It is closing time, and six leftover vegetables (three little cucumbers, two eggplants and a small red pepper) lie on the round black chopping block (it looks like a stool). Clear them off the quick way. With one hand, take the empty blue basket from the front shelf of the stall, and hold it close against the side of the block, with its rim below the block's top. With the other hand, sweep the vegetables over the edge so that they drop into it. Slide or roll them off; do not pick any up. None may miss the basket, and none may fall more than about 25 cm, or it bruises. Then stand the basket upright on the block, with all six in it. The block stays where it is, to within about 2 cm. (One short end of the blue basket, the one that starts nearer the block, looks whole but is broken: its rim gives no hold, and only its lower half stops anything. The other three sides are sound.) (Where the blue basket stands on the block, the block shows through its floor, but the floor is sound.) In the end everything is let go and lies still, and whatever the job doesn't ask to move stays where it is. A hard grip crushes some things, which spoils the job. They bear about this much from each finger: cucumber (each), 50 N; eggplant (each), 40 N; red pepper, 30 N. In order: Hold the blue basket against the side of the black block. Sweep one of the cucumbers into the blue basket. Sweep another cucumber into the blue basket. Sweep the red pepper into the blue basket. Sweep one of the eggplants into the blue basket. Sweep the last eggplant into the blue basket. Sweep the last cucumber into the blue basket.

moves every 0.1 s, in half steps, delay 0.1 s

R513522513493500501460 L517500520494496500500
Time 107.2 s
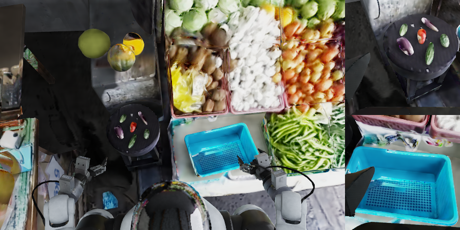C566 R585762322475560576595502530099e582716174 L415764323520557579597500475099e417720174

R526544523486500503460 L534500537490490501500
R534552531483500503461 L554488551490492501500
R534554531483500503479e584504552 L555488549492492500500e373486565
R534554531483500503491e588492554 L552488549490492501500
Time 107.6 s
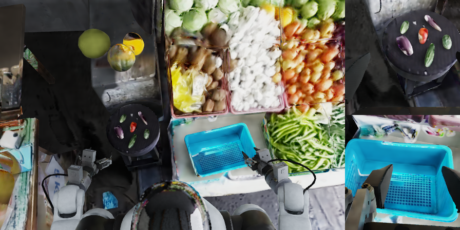C566 R590770326473567570595507530056e591719181 L419764330514563576599499483099e410725182

R533558527482500501500 L552500541486492503500e325444625
R534556528483502503500 L554500542487492504500e363474649
R534554531483502503500e572488563 L552496544489492503500
R535556530483500503500e585468568 L550494547490492501500
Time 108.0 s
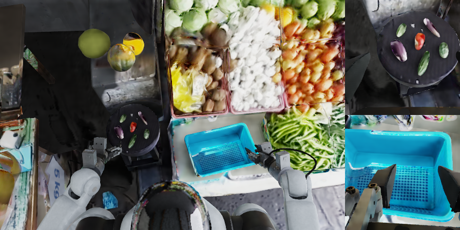C566 R596780332472574561595512529051e606719193 L429764339507570571600499492099e380719207

R535558527482500501500 L548494551490492501500e466530658
R535560527482502501500 L544496549489490503500e486534658
R537558528482500501500e565466579 L540494551489490503500
R538558527482500501500e561466583 L528496534496496501500
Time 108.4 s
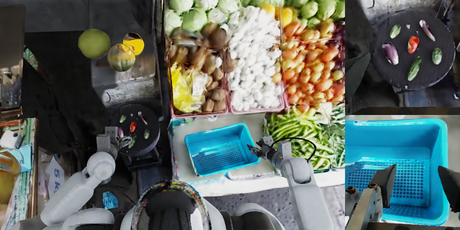C566 R601791338470580552595518527051e620714207 L438763347501576565600500499099e374725235

R540558528482500501500 L510498516e486480542
R534554525483500503500 Le469456526
R531544520486502500500e534474571
R527536515489502500500e530466561
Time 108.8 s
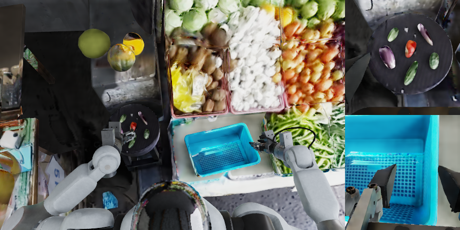C566 R607801344469585543594522525051e629710222 L440763350500576565600500500099e373724245

R517522508493500499500 Le480468520
R513520507494500500500 Le473454527
R510518507494500503500e516476538
R514518508494500500500e518468541
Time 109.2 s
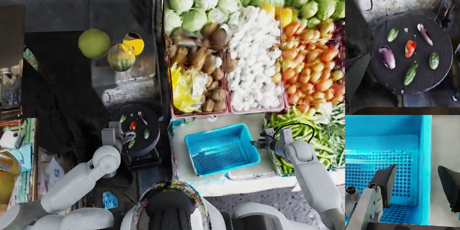C566 R610806346468587538594524523051e632706230 L440763351500576565600500500099e370719247

R517516506494500497500 Le480460523
R510514504 Le476452527
R508510506496500501500e509482525 L496498501
R508512506e510476530
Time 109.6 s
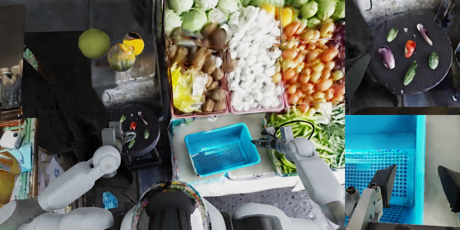C566 R612809347468588536594525523051e635703236 L440763351500576565600500500099e368715250

R513510504496500499500 Le487470516
R508510503 Le484464518
R503506503 L494500500
R503504500e506486508
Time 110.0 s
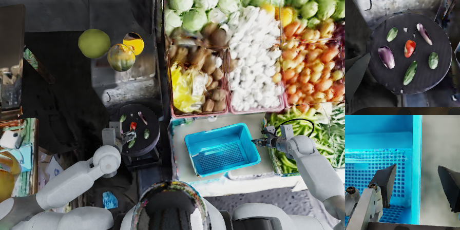C566 R613810348468588534594526522051e636700240 L440763351500576564600500500099e367712251

Re506484508
R506500500
hold
hold
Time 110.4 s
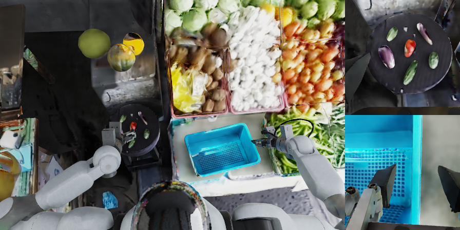C566 R613811348468589533594526522051e636699241 L440763350500577564600500500099e367711252

hold
hold
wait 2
R489524500493500499500
R476546501486498497500
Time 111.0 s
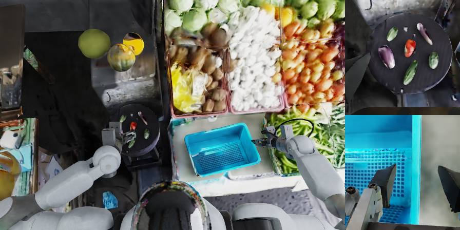C566 R613811348468589533594525522051e636700242 L440763350500577564600500500099e366711252

R472554506483496497500
R482544510486496497500e499500564
R496538507490496496500
R499524499494498497500
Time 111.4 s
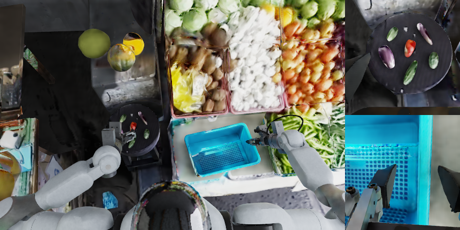C566 R609820349469592524594526522051e634705250 L440763350500577564600500500099e366711252

R496522499493498499500e500494528
R496520501493498499500e500492534
R499518504494498497500
R497516500
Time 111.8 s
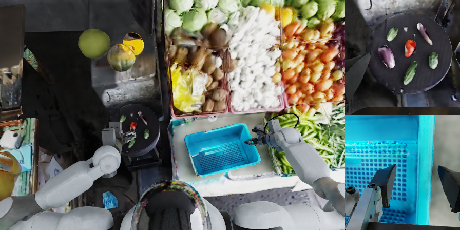C566 R608825350470594519594525522051e634705256 L440763350500577564600500500099e366711252

R494514500496500499500
R496514499
R496512501496498499500
R494514500
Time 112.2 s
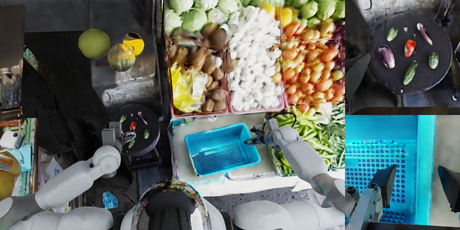C566 R608827350471594517594525521051e633705260 L440763350500577564600500500099e366711252

R496510501
R497506500
Re500492511
Re500492511
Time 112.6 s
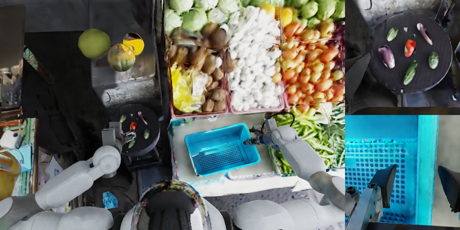C566 R607829350471595516594525521051e633705261 L440763350500577564600500500099e366711252

hold
hold
hold
hold
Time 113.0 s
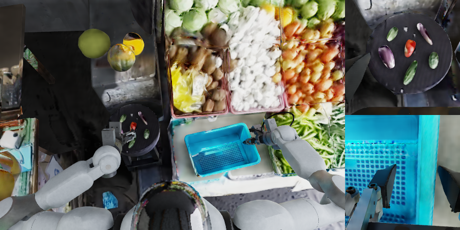C566 R607829350471594516594525522051e633704262 L440763350500577564600500500099e366711252

hold
hold
hold
R500498500499496501460
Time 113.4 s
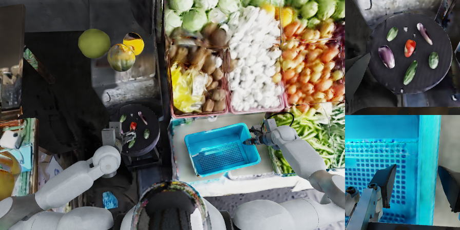C566 R607829350471595515594525522051e633704263 L440763350500577564600500500099e366711252

R500498500499490501460
R503500500500492500460
R497502500500498500478
R496500499500500500491e503484514
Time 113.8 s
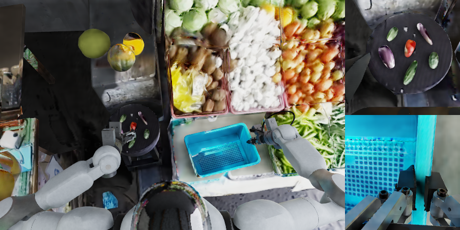C566 R608828350471595514593525525010e633703263 L440763350500577564600500500099e366711252

R496500499500498500491e503482517
R496486496499496501491
R497470494
R477442477
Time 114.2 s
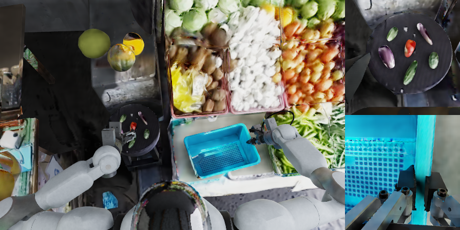C566 R607827349470595513593526526010e634701264 L440763350500577564600500500099e366711252

R455422461
R455448466
R472484483
R493500496
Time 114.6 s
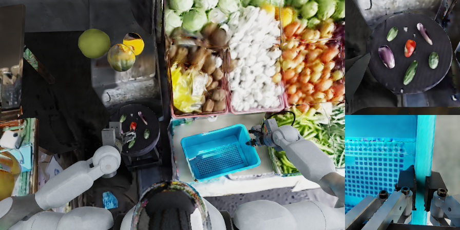C566 R602817345470595514593525526010e637693259 L440763350500577564600500500099e366711252

hold
hold
hold
hold
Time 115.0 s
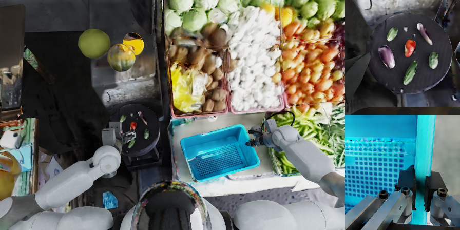C566 R602817344470595513593526526010e637693259 L440763350500577564600500500099e366711252

hold
hold
hold
hold
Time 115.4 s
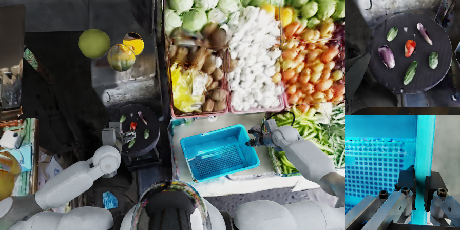C566 R602817344470594513593526526010e637693259 L440763350500577564600500500099e366711252

R472500489501502499491 L500500500500500500460
R446500477 L500500500500500500460
R424500466 L500500500500500500460
R422498468501500501491 L500500500500500500466
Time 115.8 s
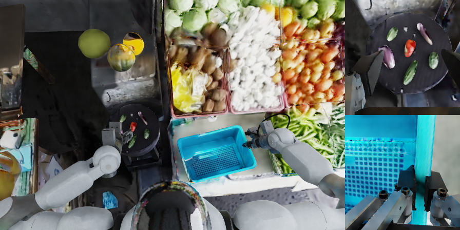C566 R596817342471595514594525524010e637692258 L440763350500577564600500500064e366710252

R426498469 L500500500500500500478e494482511
R426498466500500500491 L500500500500500500488e493480513
R426500469
R421500469500500500491
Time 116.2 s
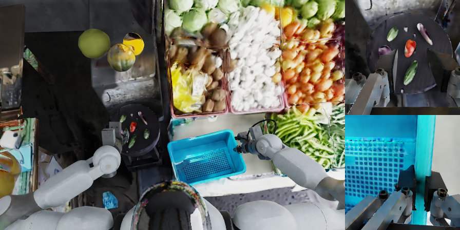C566 R583817336473595516594523523010e637693257 L440763350500576564600500500037e366708253

R421500469e496508513
R422498468501500501491e496508516
R425498468 Le496484513
R424500469500500500491 Le494482511
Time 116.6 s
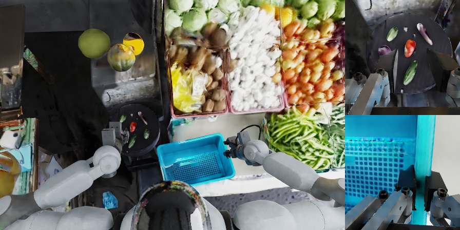C566 R569816331474595517595522522010e636696259 L440763350500577564600500500037e366708253

R422502470
R419500470501500501491
R422500473
R421502472
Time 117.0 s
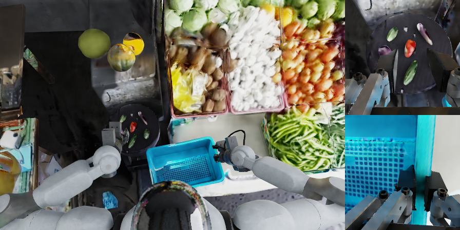C566 R555816326475595519595521521010e634702262 L440763350500576564600500500037e365706254

R422502476
R422502476
R422502479 Le496486510
R421502478e468544533 Le496486510
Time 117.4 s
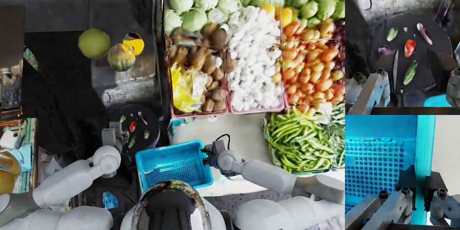C566 R541817322475595519595521521010e629711266 L440763350500577564600500500037e365706254

R422502479e463544534
R424502483
R422502485
R424502486
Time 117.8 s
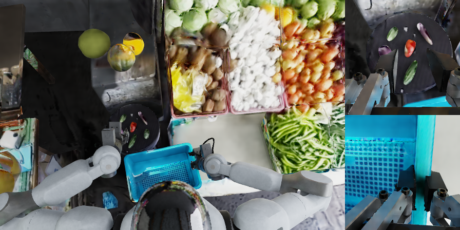C566 R527817319475595518595521521010e622720271 L440763350500577564600500500037e364705255

R425504485
R426506486
R425506485
R425506485
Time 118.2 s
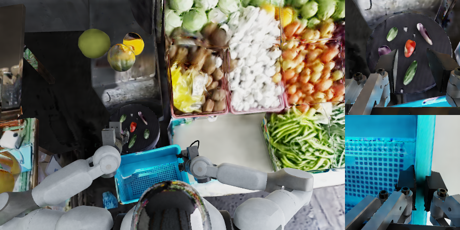C566 R512818317474595519595522522010e612729276 L440763350500576564600500500037e365705255

R425508485 L497518503489488494500e507510524
R425508485 L496536507480476489500e518530541
R428510485 L494540514480472489500
R429514486 L493542513479472490500
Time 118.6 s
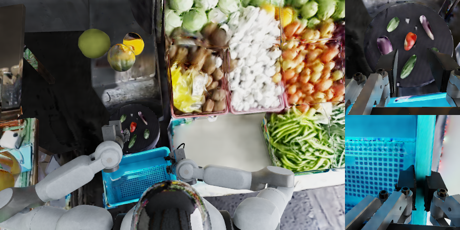C566 R499818314474595518595522521010e602737279 L440767350498581558600496508037e366707259

R441534489 L492540514480472489500
R453552490 L492540517480472489500
R473568493 L490542513477472489500
R482574493e466528477 L492540514479470487500e516504541
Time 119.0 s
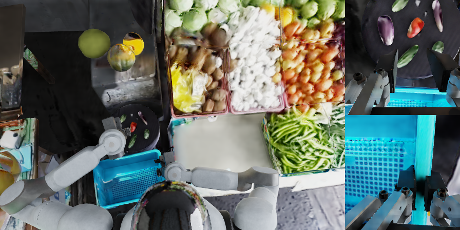C566 R486825312473595518595523522010e590744280 L439777351495591542595491531037e371715267

R492576497e470526473 L490540516480470489500e513494541
R493578496 L489542514479472490500
R496576501 L492544511477472489500
R499576504 L490544513477472489500
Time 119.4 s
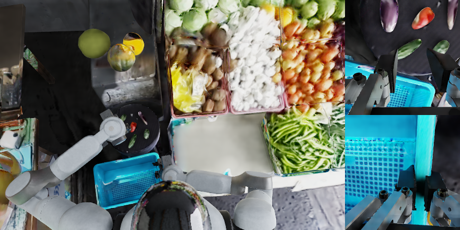C566 R483840312473595518595523522010e585748277 L438786352497597526585489551037e375716274

R501578501 L492542514479472490500e511490537
R501572504e472518483 L492540511480474492500e507480538
R501548501e479514484 L487526510487482496500
R500536506 L493528507486482494500
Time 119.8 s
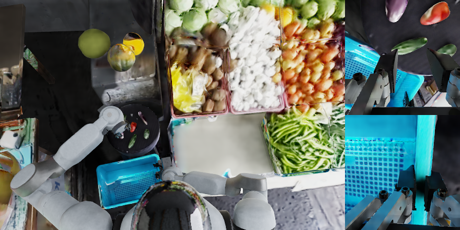C566 R483853313474595518595522522010e581750276 L437793354500599511574492567037e377715280

R494532514 L499530507483480492500
R497528514 L496526510487482493500e507488524
R499516518 L493518510492486494500e500480520
R494506520 L492516506492490497500
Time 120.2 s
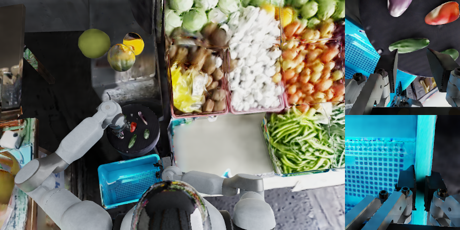C566 R483859315474595518595522521010e578751276 L437799354505600502565495576037e379716283

R493500521 L493516504493492499500
R493498516 L500512503494494497500
R494500514 L501510501494494497500
R493500513 L499510501494494497500e501492510
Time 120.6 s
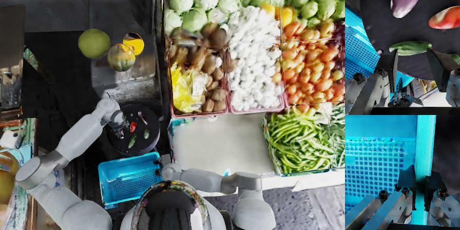C566 R483859318474595518595522521010e576751277 L436801355507600498561497579037e380715285

R493500513 L501510501494494497500e501490510
R494500511 L497508503496494499500
R496500507 L497506503
R497498503 L503502503
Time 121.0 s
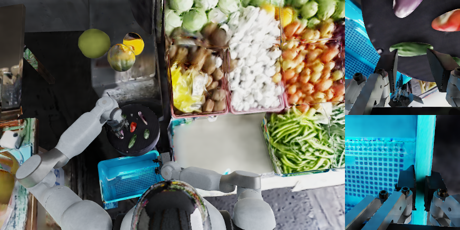C566 R482859320474595518595522521010e575751278 L435803355509599495558499582037e380714286

R494498500 L504500501
R494500500 L504500501
R494500500 L504500501
hold
hold
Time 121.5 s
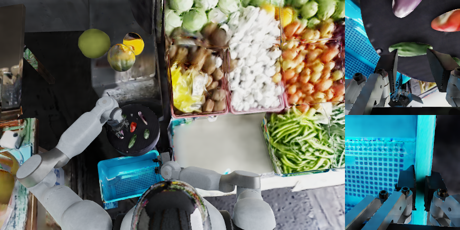C566 R482859321474595518595522521010e575751278 L436803355509599495557499582037e381714287

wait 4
L500522500497500497500
L500544500494500492500
L496558496493498490500
L492560494491498492500
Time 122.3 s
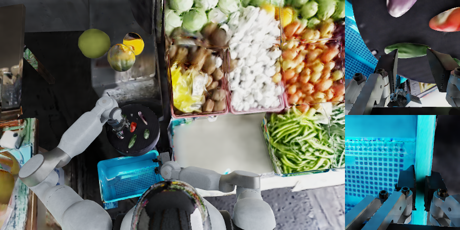C566 R481859320474595518595522522010e575751278 L437808356513599493558498582037e382716287

L496558496491500492500
L496558496491500492500e524538499
L494552494494498497500e521538493
L496544496
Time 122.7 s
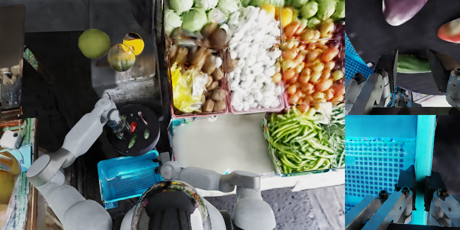C566 R481859321474595518595522522010e575751278 L436817356519598488558498581037e385720287

L507522490
L513508479
L524502467500504500500
L530500459500508500500
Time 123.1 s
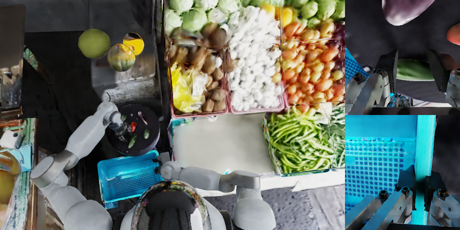C566 R481859321474595518595522522010e575751278 L438823353519597488557499582037e387724286

L538502450500516500500e497516477
L544502442500522500500e499518479
L549500439499520499500
L551498443500518497500
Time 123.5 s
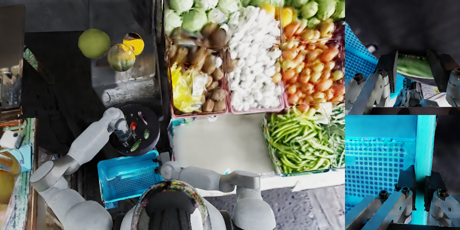C566 R481859321474595518595522522010e575751278 L445823344517597486565499576037e386726282

L547502442499510499500
L547504439
L542484486503518503500
L540466528508534506500
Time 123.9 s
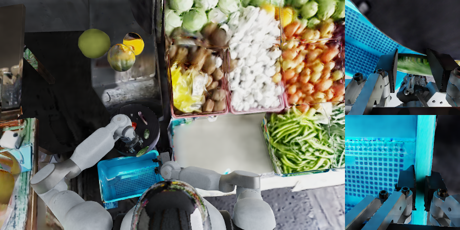C566 R481859321474595518595522522010e575751278 L453822336516598486570499571037e387727282

L540452565514538506500
L530450572514538506500
L527454569513538507500e526462568
L527456569513536507500e526452571
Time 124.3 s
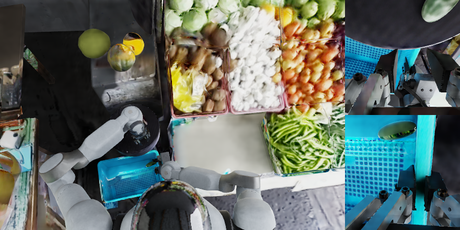C566 R482860321474595518595522522010e575751278 L460814346510599490585497552037e392726290

L527454572514536508500
L527454569514536508500
L527454569513536507500
L526456571513536507500e528444557
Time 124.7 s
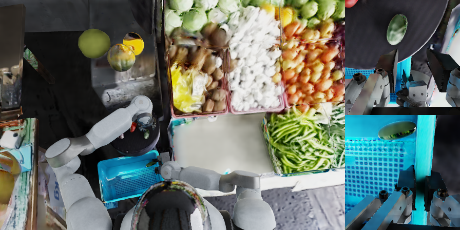C566 R482860321474595518595522522010e575751278 L468803362503600498597497524037e399718304

L513474544508520506500e514454537
L499492516503506503500
L493506496
L494504497
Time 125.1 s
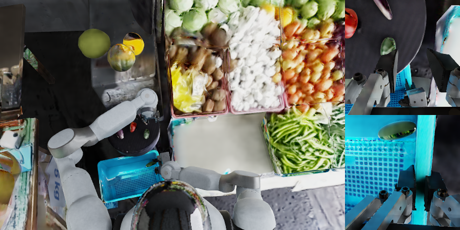C566 R482860321474595518595522522010e575751278 L471798370501600503599499512037e402712310

L496504496
L496504496
L497504497
hold
hold
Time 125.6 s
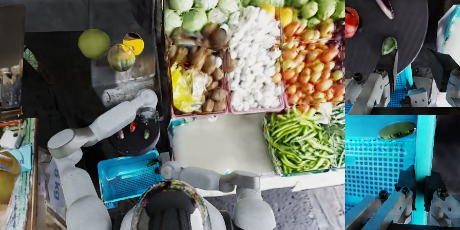C566 R482860321474595518595522522010e575751278 L470799369501600503599499512037e402712310

hold
L500526500494500500488
L500554500487500499488
L499570499484498499491
L496570501486498500500e531494523
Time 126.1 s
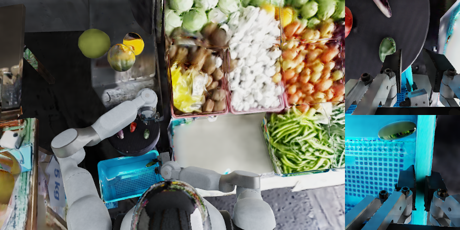C566 R482860321474595518595522522010e575751278 L471806369502600498599499511026e405713311

L494570503486498500500e535488527
L492566509487498501500
L492552509493498501500
L493542504
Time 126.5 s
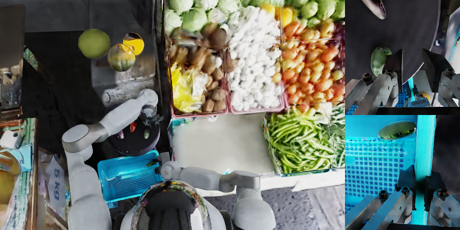C566 R482859321474595518595522522010e575751278 L471819369502599488599499512025e412714314

L486522500
L477506500e483482503
L463498494506506500500e463472497
L449496492510512501500
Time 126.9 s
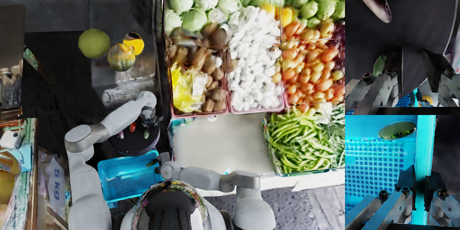C566 R482859321474595518595522522010e575751278 L467824368502599488599499511025e412714314

L460498472507516501500
L477498458504520499500
L487498445503522497500e456466487
L484498436501520499500e458460489
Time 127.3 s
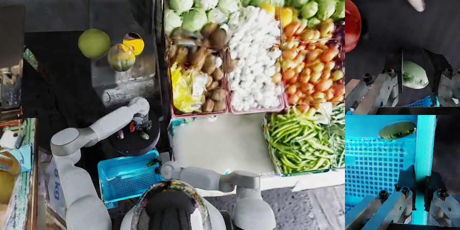C566 R482859321474595518595522522010e575751278 L459823363501600493600499500025e401711310

L480496438499514501500
L483496438493506501500
L481496439490502501500
L480498441489500500500e479472496
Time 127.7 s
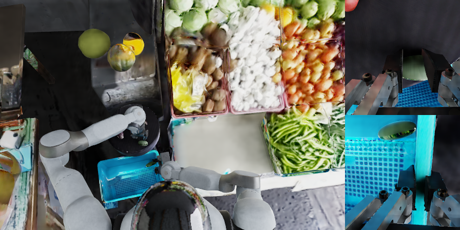C566 R482859321474595518595522522010e575751278 L455823351500599490600499493025e394705307

L479498439490500499500e479466496
L476498442493502501500
L477496441490502501500
L483498438489502500500
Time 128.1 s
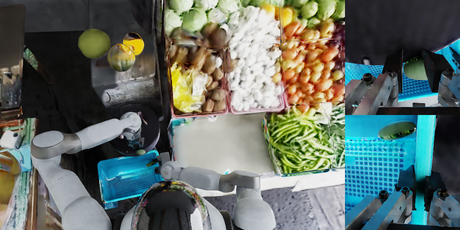C566 R482859321474595518595522522010e575751278 L450823338500598483600499493025e390701305

L484492490501490501500
L486486537511480503500e494476503
L489482562514476503500e500476508
L487480569516476504500
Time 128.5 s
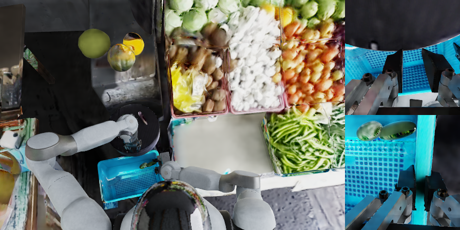C566 R482859321474595518595522522010e575751278 L447822337500599484600500502025e387699303

L483466579516474504500
L485446592516474501500
L480436605517474503500
L478438602517474503500
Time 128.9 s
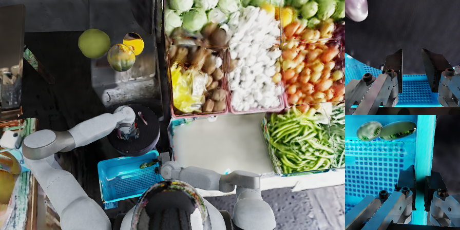C566 R482859321474595518595522522010e575751278 L444815352500600494598501520025e387695304

L480440599517474503500e501506499
L482438600517474503500e504514501
L483440596516474501500
L482442595514474503500
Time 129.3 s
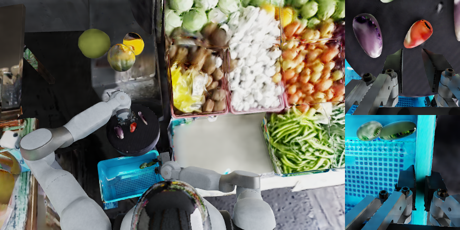C566 R482859321474595518595522522010e575751278 L439803371498600504593501538025e387695305

L492460562510484501500
L499482527504494501500e504508501
Le500512497
hold
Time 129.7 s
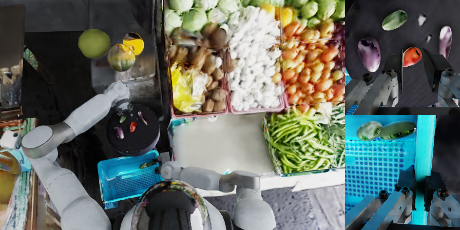C566 R482859321474595518595522522010e575751278 L437797381495599509589500546025e389694307

L503498503
L503498503
hold
hold
hold
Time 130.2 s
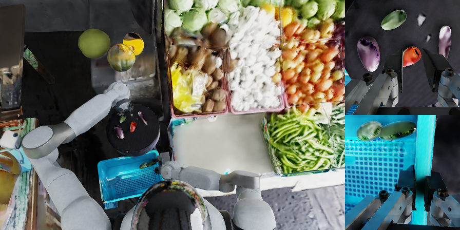C566 R482859321474595518595522522010e575751278 L437797381496599509589500546025e389695307

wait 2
L500522500496500496500
L500546500492500494500
L496558499489500494500
L496558499489500494500e525544506
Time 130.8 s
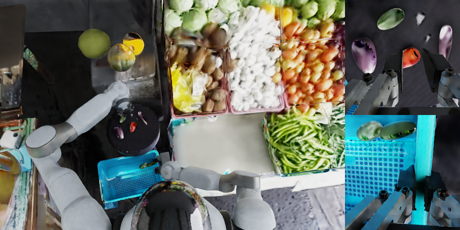C566 R482859321474595518595522522010e575751278 L438802382499600506589499545025e391698308

L493560499489498497500e527548504
L493560499487498496500
L496558501489498494500
L492556503490496496500
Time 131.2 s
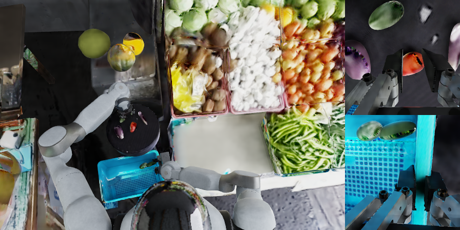C566 R482859321474595518595522522010e575751278 L438814381502600498589499545025e397705309

L492550500494498497500
L494540500e518532496
L496524484497500500500e503526489
L507508473494500497500
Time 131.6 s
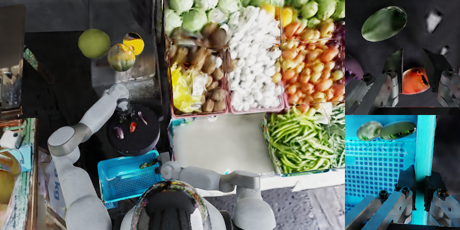C566 R482859321474595518595522522010e575751278 L437823381504600494589499545025e401710310

L514500463494508497500
L514498455496516499500
L520500438494518497500
L522502429492520494500
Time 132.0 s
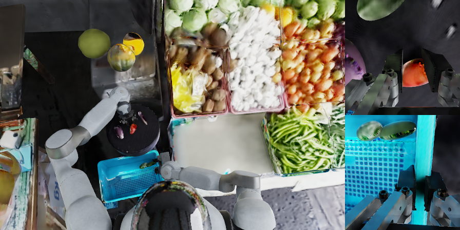C566 R482859321474595518595522522010e575751278 L439823374505599491592499540025e399711308

L522504424489512494500
L522502426486504494500
L522502426487502496500
L521502428489502497500
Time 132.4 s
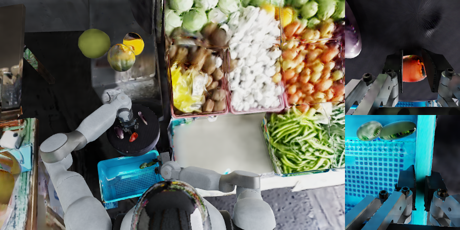C566 R482859321474595518595522522010e575751278 L444823360508598483594499534025e394712304

L521502425493502499500e477512472
L522502426e473514465
L525500426
L528498426
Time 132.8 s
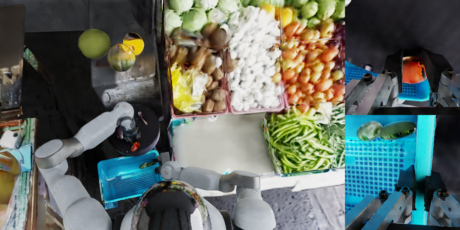C566 R482859321474595518595522522010e575751278 L447823347508597479594500534025e390713299

L525498426
L524498425
L494496469501494501500
L468492516506488503500
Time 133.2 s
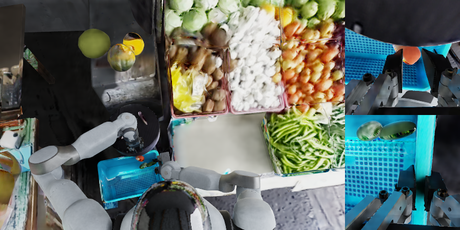C566 R482859321474595518595522522010e575751278 L452823334508598479594499534025e386714294

L448490544508482506500
L446488551508480506500
L448488550508482506500
L446488548508482506500
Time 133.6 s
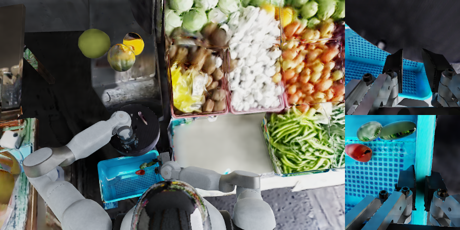C566 R482859321474595518595522522010e575751278 L443821341507599485589501545025e383712292

L439468555510482504500e483492483
L429450562510482504500e482488482
L425442567508480506500
L429442562508482506500
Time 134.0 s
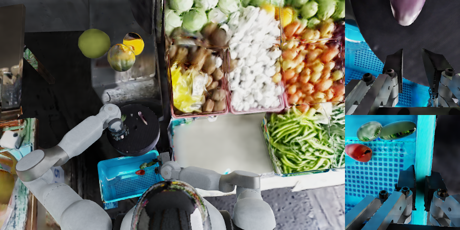C566 R482859321474595518595522522010e575751278 L431814352505600492583501555025e380709289

L431440567510482504500
L427440565508480506500
L427440565508480506500
L425440567508482506500
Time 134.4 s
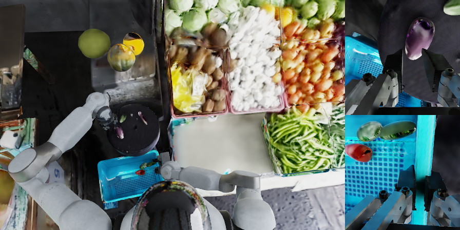C566 R482859321474595518595522522010e575751278 L417803365502600498576500565025e378704289

L452464540506488503500
L480486514
hold
hold
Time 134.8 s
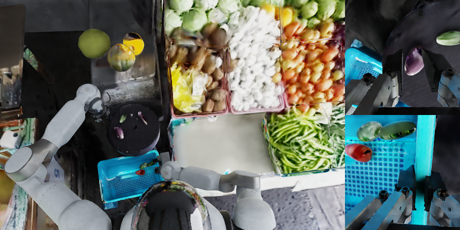C566 R482859321474595518595522522010e575751278 L410797372500600501571499570025e377702290

hold
L500524497496500496507
L499546499493500493507
L496562496490500493505
L497560497490500493500
L496560499490498493500
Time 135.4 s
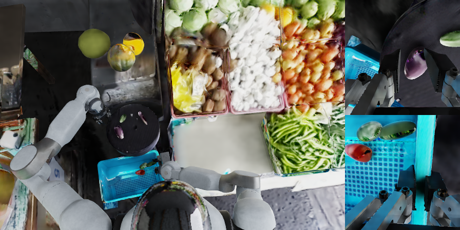C566 R482859321474595518595522522010e575751278 L410805372505600497572499570031e380705292

L496560499490498493500
L494560497490498493500e533540513
L494558497490498493500e537544514
L494550497494498494500
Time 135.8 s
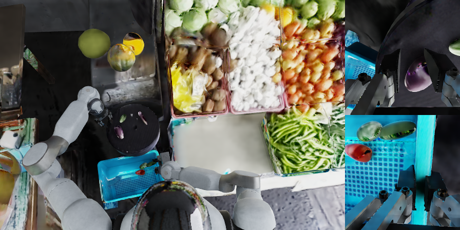C566 R482859321474595518595522522010e575751278 L410816371510599490572499570031e386711296

L494540500
L506522494
L521508487497500497500
L537502480494502494500
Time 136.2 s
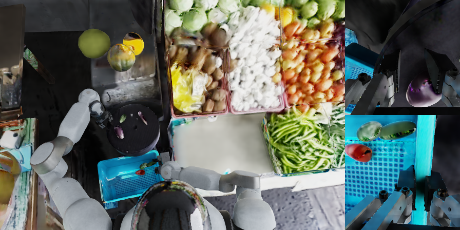C566 R482859321474595518595522522010e575751278 L410823371512599489571499571031e389715297

L544500476494502494500
L551500474494506494500e504520490
L552500473496510496500e506522489
L551500472499508496500
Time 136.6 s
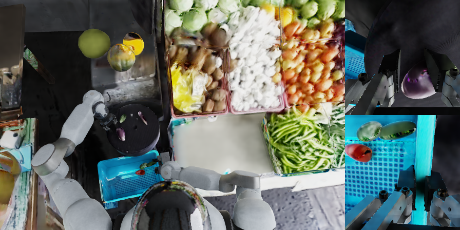C566 R482859321474595518595522522010e575751278 L418823366515598484572500569031e389717296

L549500467
L542500460
L537500457
L542498452
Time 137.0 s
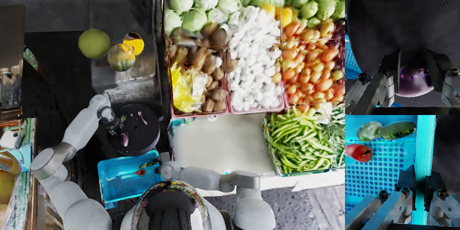C566 R482859321474595518595522522010e575751278 L426823360516597484574499568031e387719292

L545498449
L547500445
L547500445
L544500445
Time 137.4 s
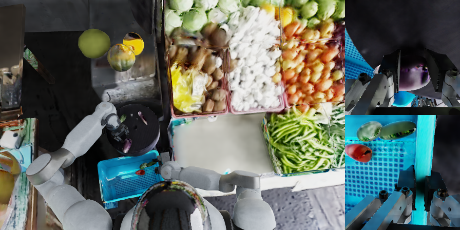C566 R482859321474595518595522522010e575751278 L434823350516597484573499568031e384720287

L544500445e494518472
L545500443e496518473
L548500443
L545498446
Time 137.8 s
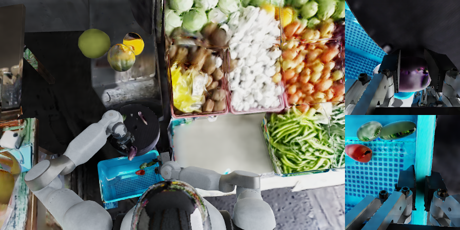C566 R482859321474595518595522522010e575751278 L443823340516597484574499568031e383722282

L542498446
L531496491506510503500
L520494540511516506500
L517490568516518507500
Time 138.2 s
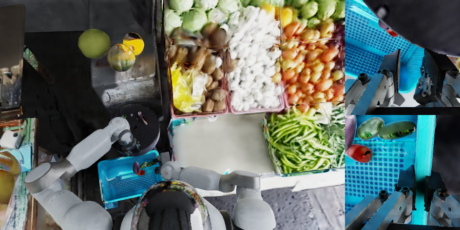C566 R482860321474595518595522522010e575751278 L448823333515598485575499566031e382723280

L510492569514518508500
L509494565514518508500
L510492566514518508500
L513492566516518507500
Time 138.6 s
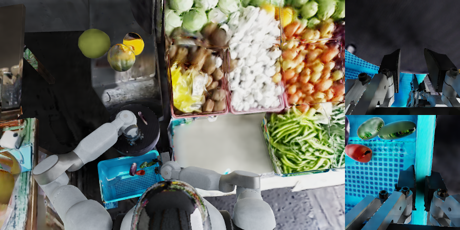C566 R482860321474595518595522522010e575751278 L451821349507600495584497554031e388723289

L513492569516518507500
L511474576514518508500e524478547
L514452588514518508500e526468554
L516438598516520507500
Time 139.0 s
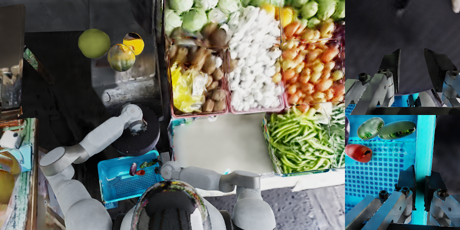C566 R482860321474595518595522522010e575751278 L454817363502600505591496541031e394721296

L514442593516518507500
L513444592514518508500
L516442592514518508500
L514442593516518507500e528450548
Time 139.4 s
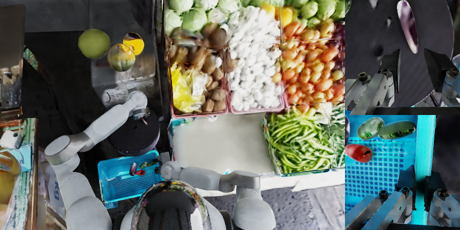C566 R482860321474595518595522522010e575751278 L458805382498599515596497528031e399715306

L513444592516518507500e527444547
L502464558510510507500
L500488520
L496504499
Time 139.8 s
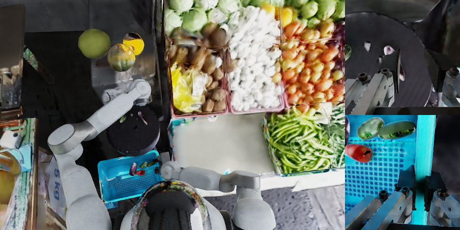C566 R482860321474595518595522522010e575751278 L460796397497597524598499519031e404708313

hold
hold
L500524500494500500500
L499548499490500499500
L499560499487500499500
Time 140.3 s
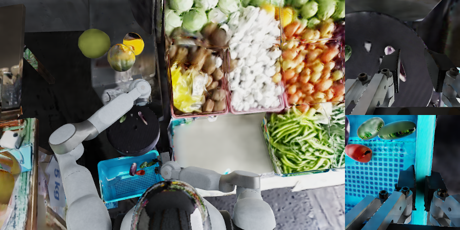C566 R482860321474595518595522522010e575751278 L460799397497597522598499518031e405708313

L496560499487498499500e530498515
L496558501487498499500e533494518
L490556504489500500500
L492554506489498497500
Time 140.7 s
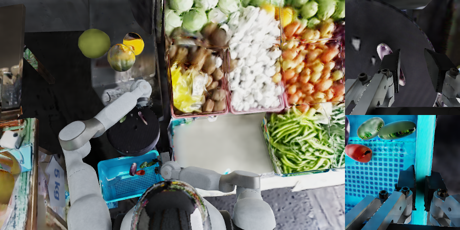C566 R482860321474595518595522522010e575751278 L461811396498599513598499518031e412710316

L493556501487498499500
L492550500492498500500e535502513
L494542500e523496511
L483520494
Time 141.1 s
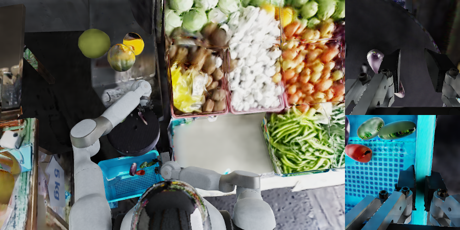C566 R482860321474595518595522522010e575751278 L461822396500600506598499518031e419712318

L482502484
L476498470497504500500
L474498460497510500500e455476492
L477500452497516500500e450468490
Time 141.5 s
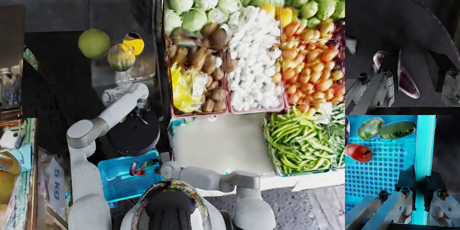C566 R482860321474595518595522522010e575751278 L456823392500600506598499517031e414710317

L483498449499518499500
L493500439493512499500
L498498434490506499500
L503498432489504497500e475476494
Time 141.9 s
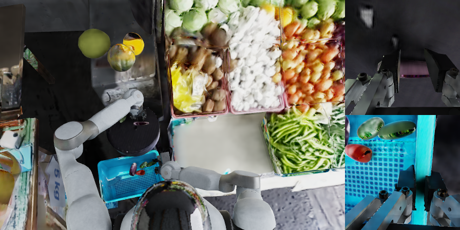C566 R482860321474595518595522522010e575751278 L452823382500600502600500509031e405706315

L500498432487502499500e476474496
L494498432489502500500
L497500432487502499500
L496500431487502499500
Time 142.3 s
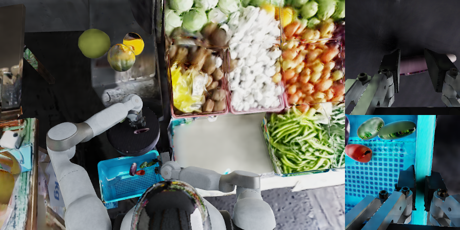C566 R482860321474595518595522522010e575751278 L451823369501600494600499509031e400703313

L496500431487502499500
L496502428487502499500
L496502425487502499500e480488489
L497502424484502499500e482488490
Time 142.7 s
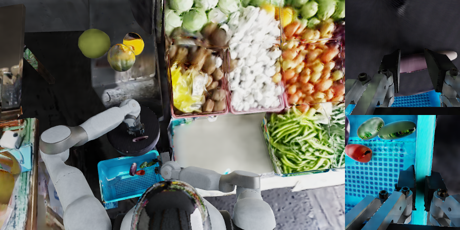C566 R482860321474595518595522522010e575751278 L450823356502599486600499509031e396702310

L494502424484502499500
L494500432492500500500
L494502429494500500500
L498500425
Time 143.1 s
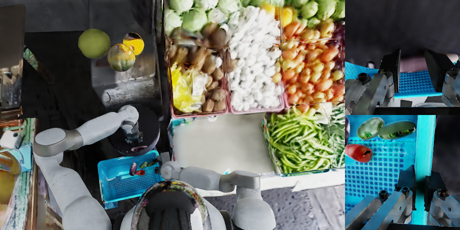C566 R482860321474595518595522522010e575751278 L448823343502598479600500509031e391701307

L498500425
L489496477504492501500
L482494530508484503500
L476490564513478504500
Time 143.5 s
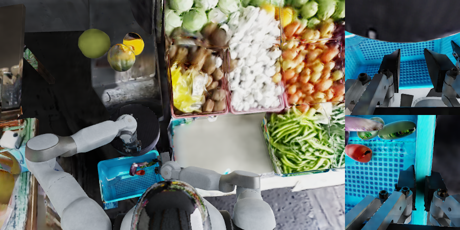C566 R482860321474595518595522522010e575751278 L447823334502598479599500512031e386700302

L472488571513476504500
L470488567511476506500e496510490
L469490568511476506500e497516489
L473492564513474504500
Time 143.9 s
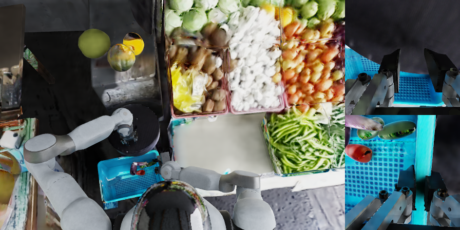C566 R482860321474595518595522522010e575751278 L441821347501599488596502528031e386700302

L470494564511474506500
L466472574511476506500
L465450586513478504500e500506497
L466436596514476503500e501508499
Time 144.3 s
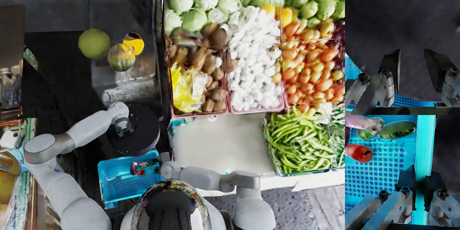C566 R482860321474595518595522522010e575751278 L435818360499600496590503544031e386701302

L465440589511476503500
L461444585511476506500
L466438593513476504500
L468438592513476504500e520506517
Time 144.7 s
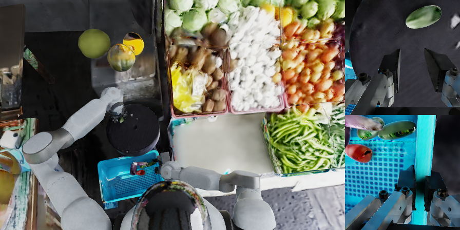C566 R482860321474595518595522522010e575751278 L427806378495600504581502558031e387701303

L461440591513476504500e523510517
L480466551507484501500
L492490517501494501500
L503498503
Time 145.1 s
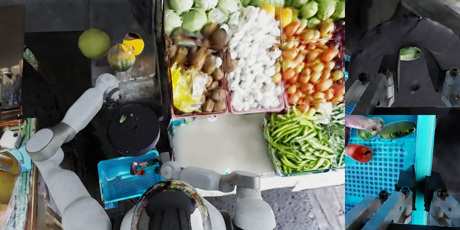C566 R482860321474595518595522522010e575751278 L421797391492599509573500568031e390701306

L503498503
hold
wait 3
L501520501497500497494
L501544501493500493494
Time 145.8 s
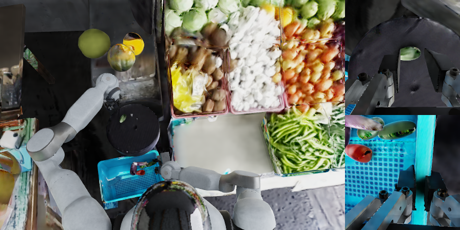C566 R482860321474595518595522522010e575751278 L422797391492599509573500568030e391701306

L497560497490498490495
L493562496491498492500
L492560497490498493500e530542504
L494560497490498493500e538546507
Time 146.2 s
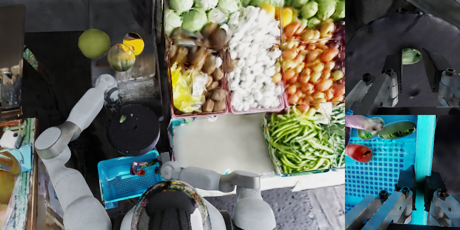C566 R482860321474595518595522522010e575751278 L422807392498600503573499568026e396705308

L496562496490496490500
L492562497491498492500
L490552499494498497500
L492544497
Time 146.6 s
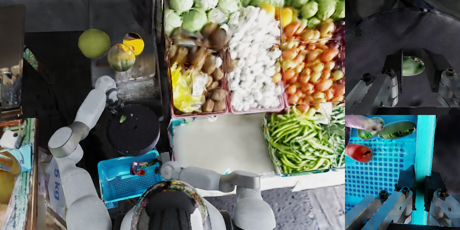C566 R482860321474595518595522522010e575751278 L423819392504600498573498568026e403712311

L499524484497498500500
L504512473494498497500
L515504462494506494500e480518477
L521502456496510496500e473520470
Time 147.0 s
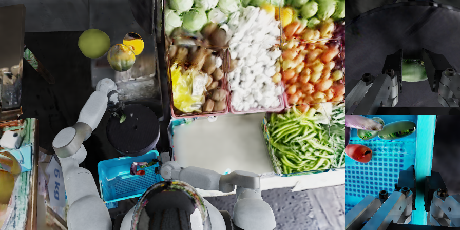C566 R482860321474595518595522522010e575751278 L423823389505600495573500568026e405714310

L531502443494518494500
L537500438494524494500
L537500432494526494500
L535504428494526494500
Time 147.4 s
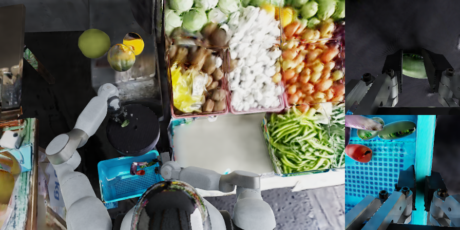C566 R482860321474595518595522522010e575751278 L428823380508599491580499561025e400716305

L535504428493524496500
L534502429493522496500
L535502431490512496500
L532502428487504493500
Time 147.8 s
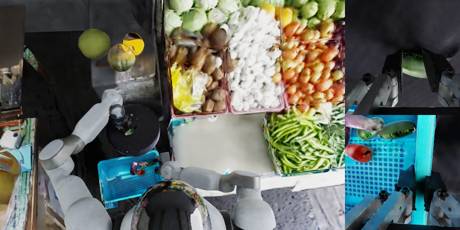C566 R482860321474595518595522522010e575751278 L435823365509598485589499546025e393717300

L531504429493502496500
L527504431
L534502426
L537502426
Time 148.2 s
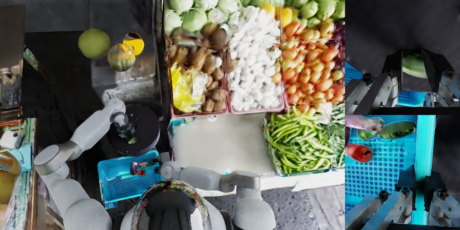C566 R482860321474595518595522522010e575751278 L441823352511598481589499546025e389718295

L532502425e477494477
L532502425e479494479
L534500426
L535500428
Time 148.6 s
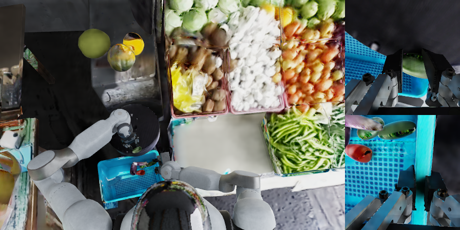C566 R482860321474595518595522522010e575751278 L447823339511598481589499546025e384717289

L498466436510512501500
L463430446523522506500
L449408455530526507500
L465406453530528504500
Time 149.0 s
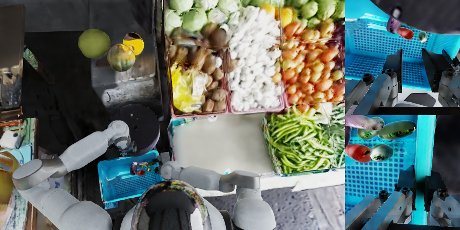C566 R482860321474595518595522522010e575751278 L442815329506599491593498538025e375711280

L463408452530528504500
L460408449528528506500
L460408449528528506500
L462408451528526506500
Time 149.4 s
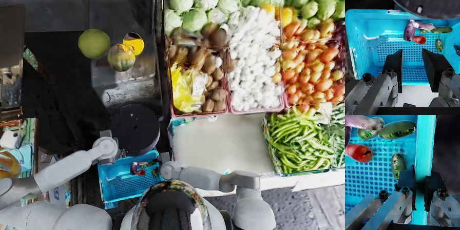C566 R482860321474595518595522522010e575751278 L432796322500599513598497520025e364695261

L460410449528526506500
L462412448528528506500
L480450460514516503500
L503486475
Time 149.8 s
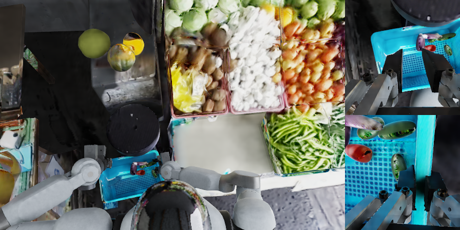C566 R482860321474595518595522522010e575751278 L422778315499594533600500502025e359675238

L508502491
L504502493
L504502493
L504502493
L503502494
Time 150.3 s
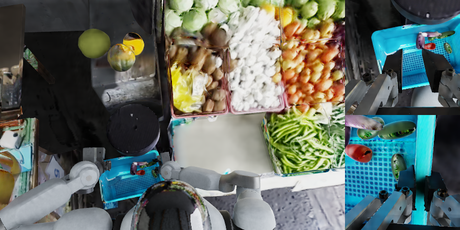C566 R482860321474595518595522522010e575751278 L422778314500594533600500501025e359672235

hold
hold
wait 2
R507498473
R513496445
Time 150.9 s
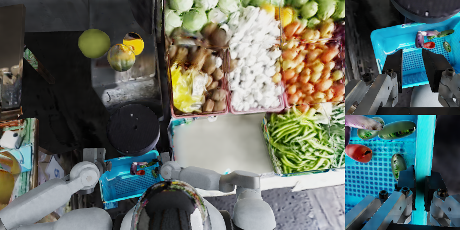C566 R482859320474595518595522521010e576751278 L423778313500595533600499501025e359672235

R513468442
R507438456
R496402484e528496480
R493386493e523498483
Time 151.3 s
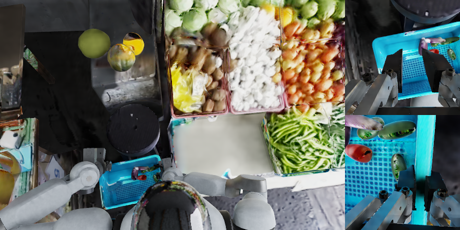C566 R485851312475595518595521521010e581750274 L423778313500595533600499501025e359672235

R492380497
R493378501
R493378504
R494376508
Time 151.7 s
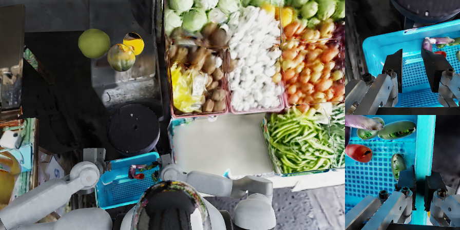C566 R484829311475595517595521521010e585749273 L423778313500595533600499501025e359672235

R494382525
R496388544
R496416564503508500491e489474565
R494442571503514500491e486470571
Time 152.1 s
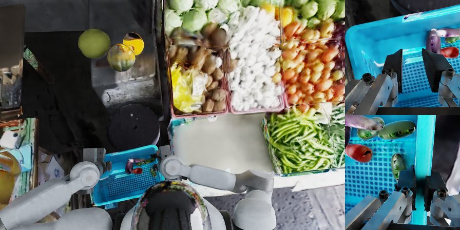C566 R484807316475595517596522520010e585747279 L423778313500595533600499501025e359672235

R500470574504516499491
R504486572503518497491
R504494572501518499491e486478542
R502498575500518500491e489472548
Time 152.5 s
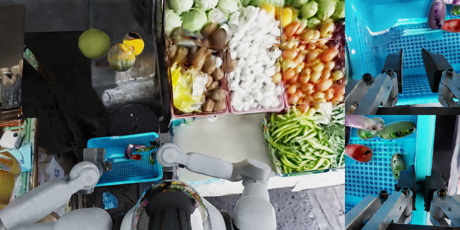C566 R483800329477595522597521509010e581743289 L423778313500595533600499501025e359672235

R504502578501518499491
R504506575500518497491
R502504572500518497491
R504504575501518499491e483472542
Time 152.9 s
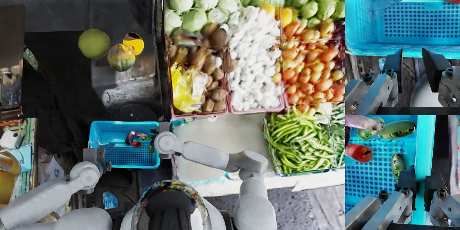C566 R483800343480595524598521498010e578739296 L423778313500595533600499501025e359672235

R504504572500518500491e489466545
R509504568501514499491
R506504548500510497491
R503510534500508497491
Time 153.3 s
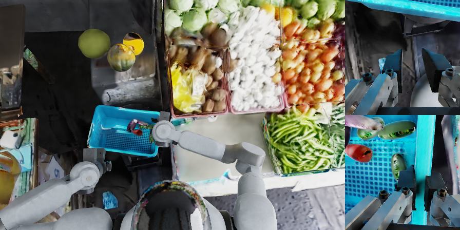C566 R483801355483595527597521488010e575735303 L423778313500595533600499501025e359672235

R501514530500506500491e497474528
R504516527e503468531
R510512527501504496491
R509512520
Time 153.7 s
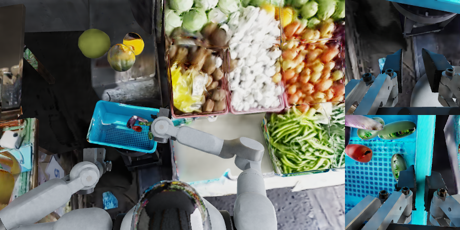C566 R482803360483595527596522484010e574732307 L423778313500595533600499501025e359672235

R503510514
R503506511e504478518
R504508507e509474520
R507510507
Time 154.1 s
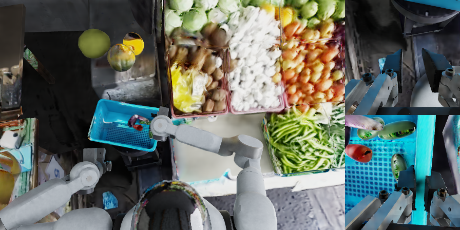C566 R482805362484595527596521483010e573730309 L423778313500595533600499501025e359672235

R510516504
R508512503
R506508503e506488508
R506506503e506488508
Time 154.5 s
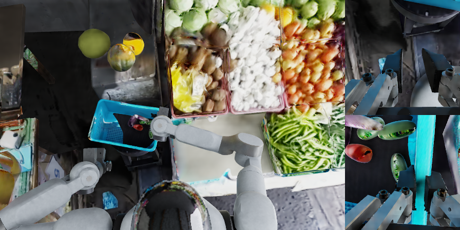C566 R482806362484595527596521484010e573728310 L423778313500595533600499501025e359672235

R508506503
R510506501
R507506501
R507504501
R507504501
R507504501
R507504501
R506504500
R506504500
R507504501
R506504503
R506504500
R506504500
R506504500
R504504501
R504502501
R506502500500502500531
R506502500500502500531
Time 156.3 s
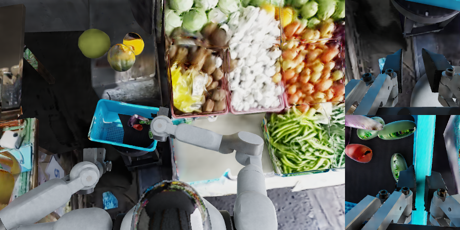C566 R482806362484595528596521484012e573727311 L423778313500595533600499501025e359672235

R506500500500500500526
R497496497500500500509e501484513
R499478493e507476516
R501460490
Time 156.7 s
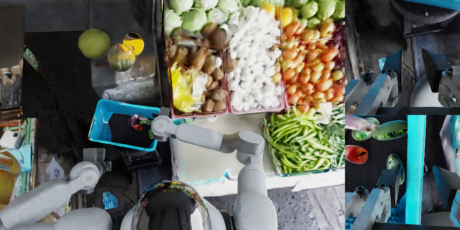C566 R484806362485595527596520482039e575725312 L423778313500595533600499501025e359672235

R503430480
R503408472
R500394472
R500396469e524446527
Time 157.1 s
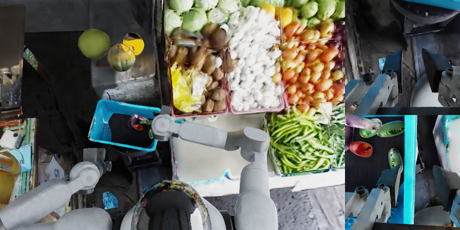C566 R486793358486595527596519482039e578721314 L423778313500595533600499501025e359672235

R497436480e516456521
R496472496
R497498494
R499498496
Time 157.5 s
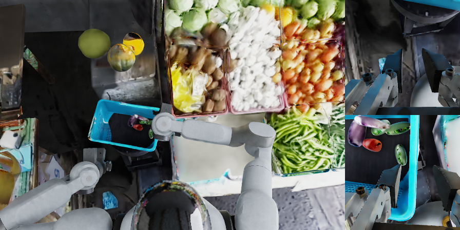C566 R486783356485595528596520482039e580715317 L423778313500595533600499501025e359672235

R499498496
R496498496
R497498497
hold
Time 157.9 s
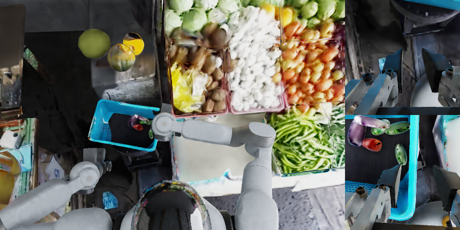C566 R486783356485595528596521482039e580715317 L423778313500595533600499501025e359672235

hold
hold
hold
hold
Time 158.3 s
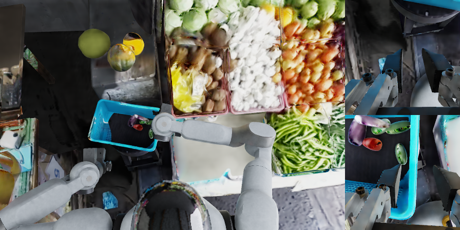C566 R486783355485595528596521482039e580715317 L423778313500595533600499501025e359672235

hold
hold
hold
hold
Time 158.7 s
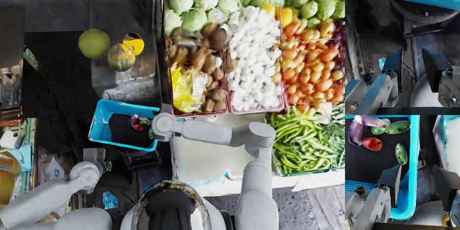C566 R486783355485595528596521482039e580715317 L423778313500595533600499501025e359672235

done
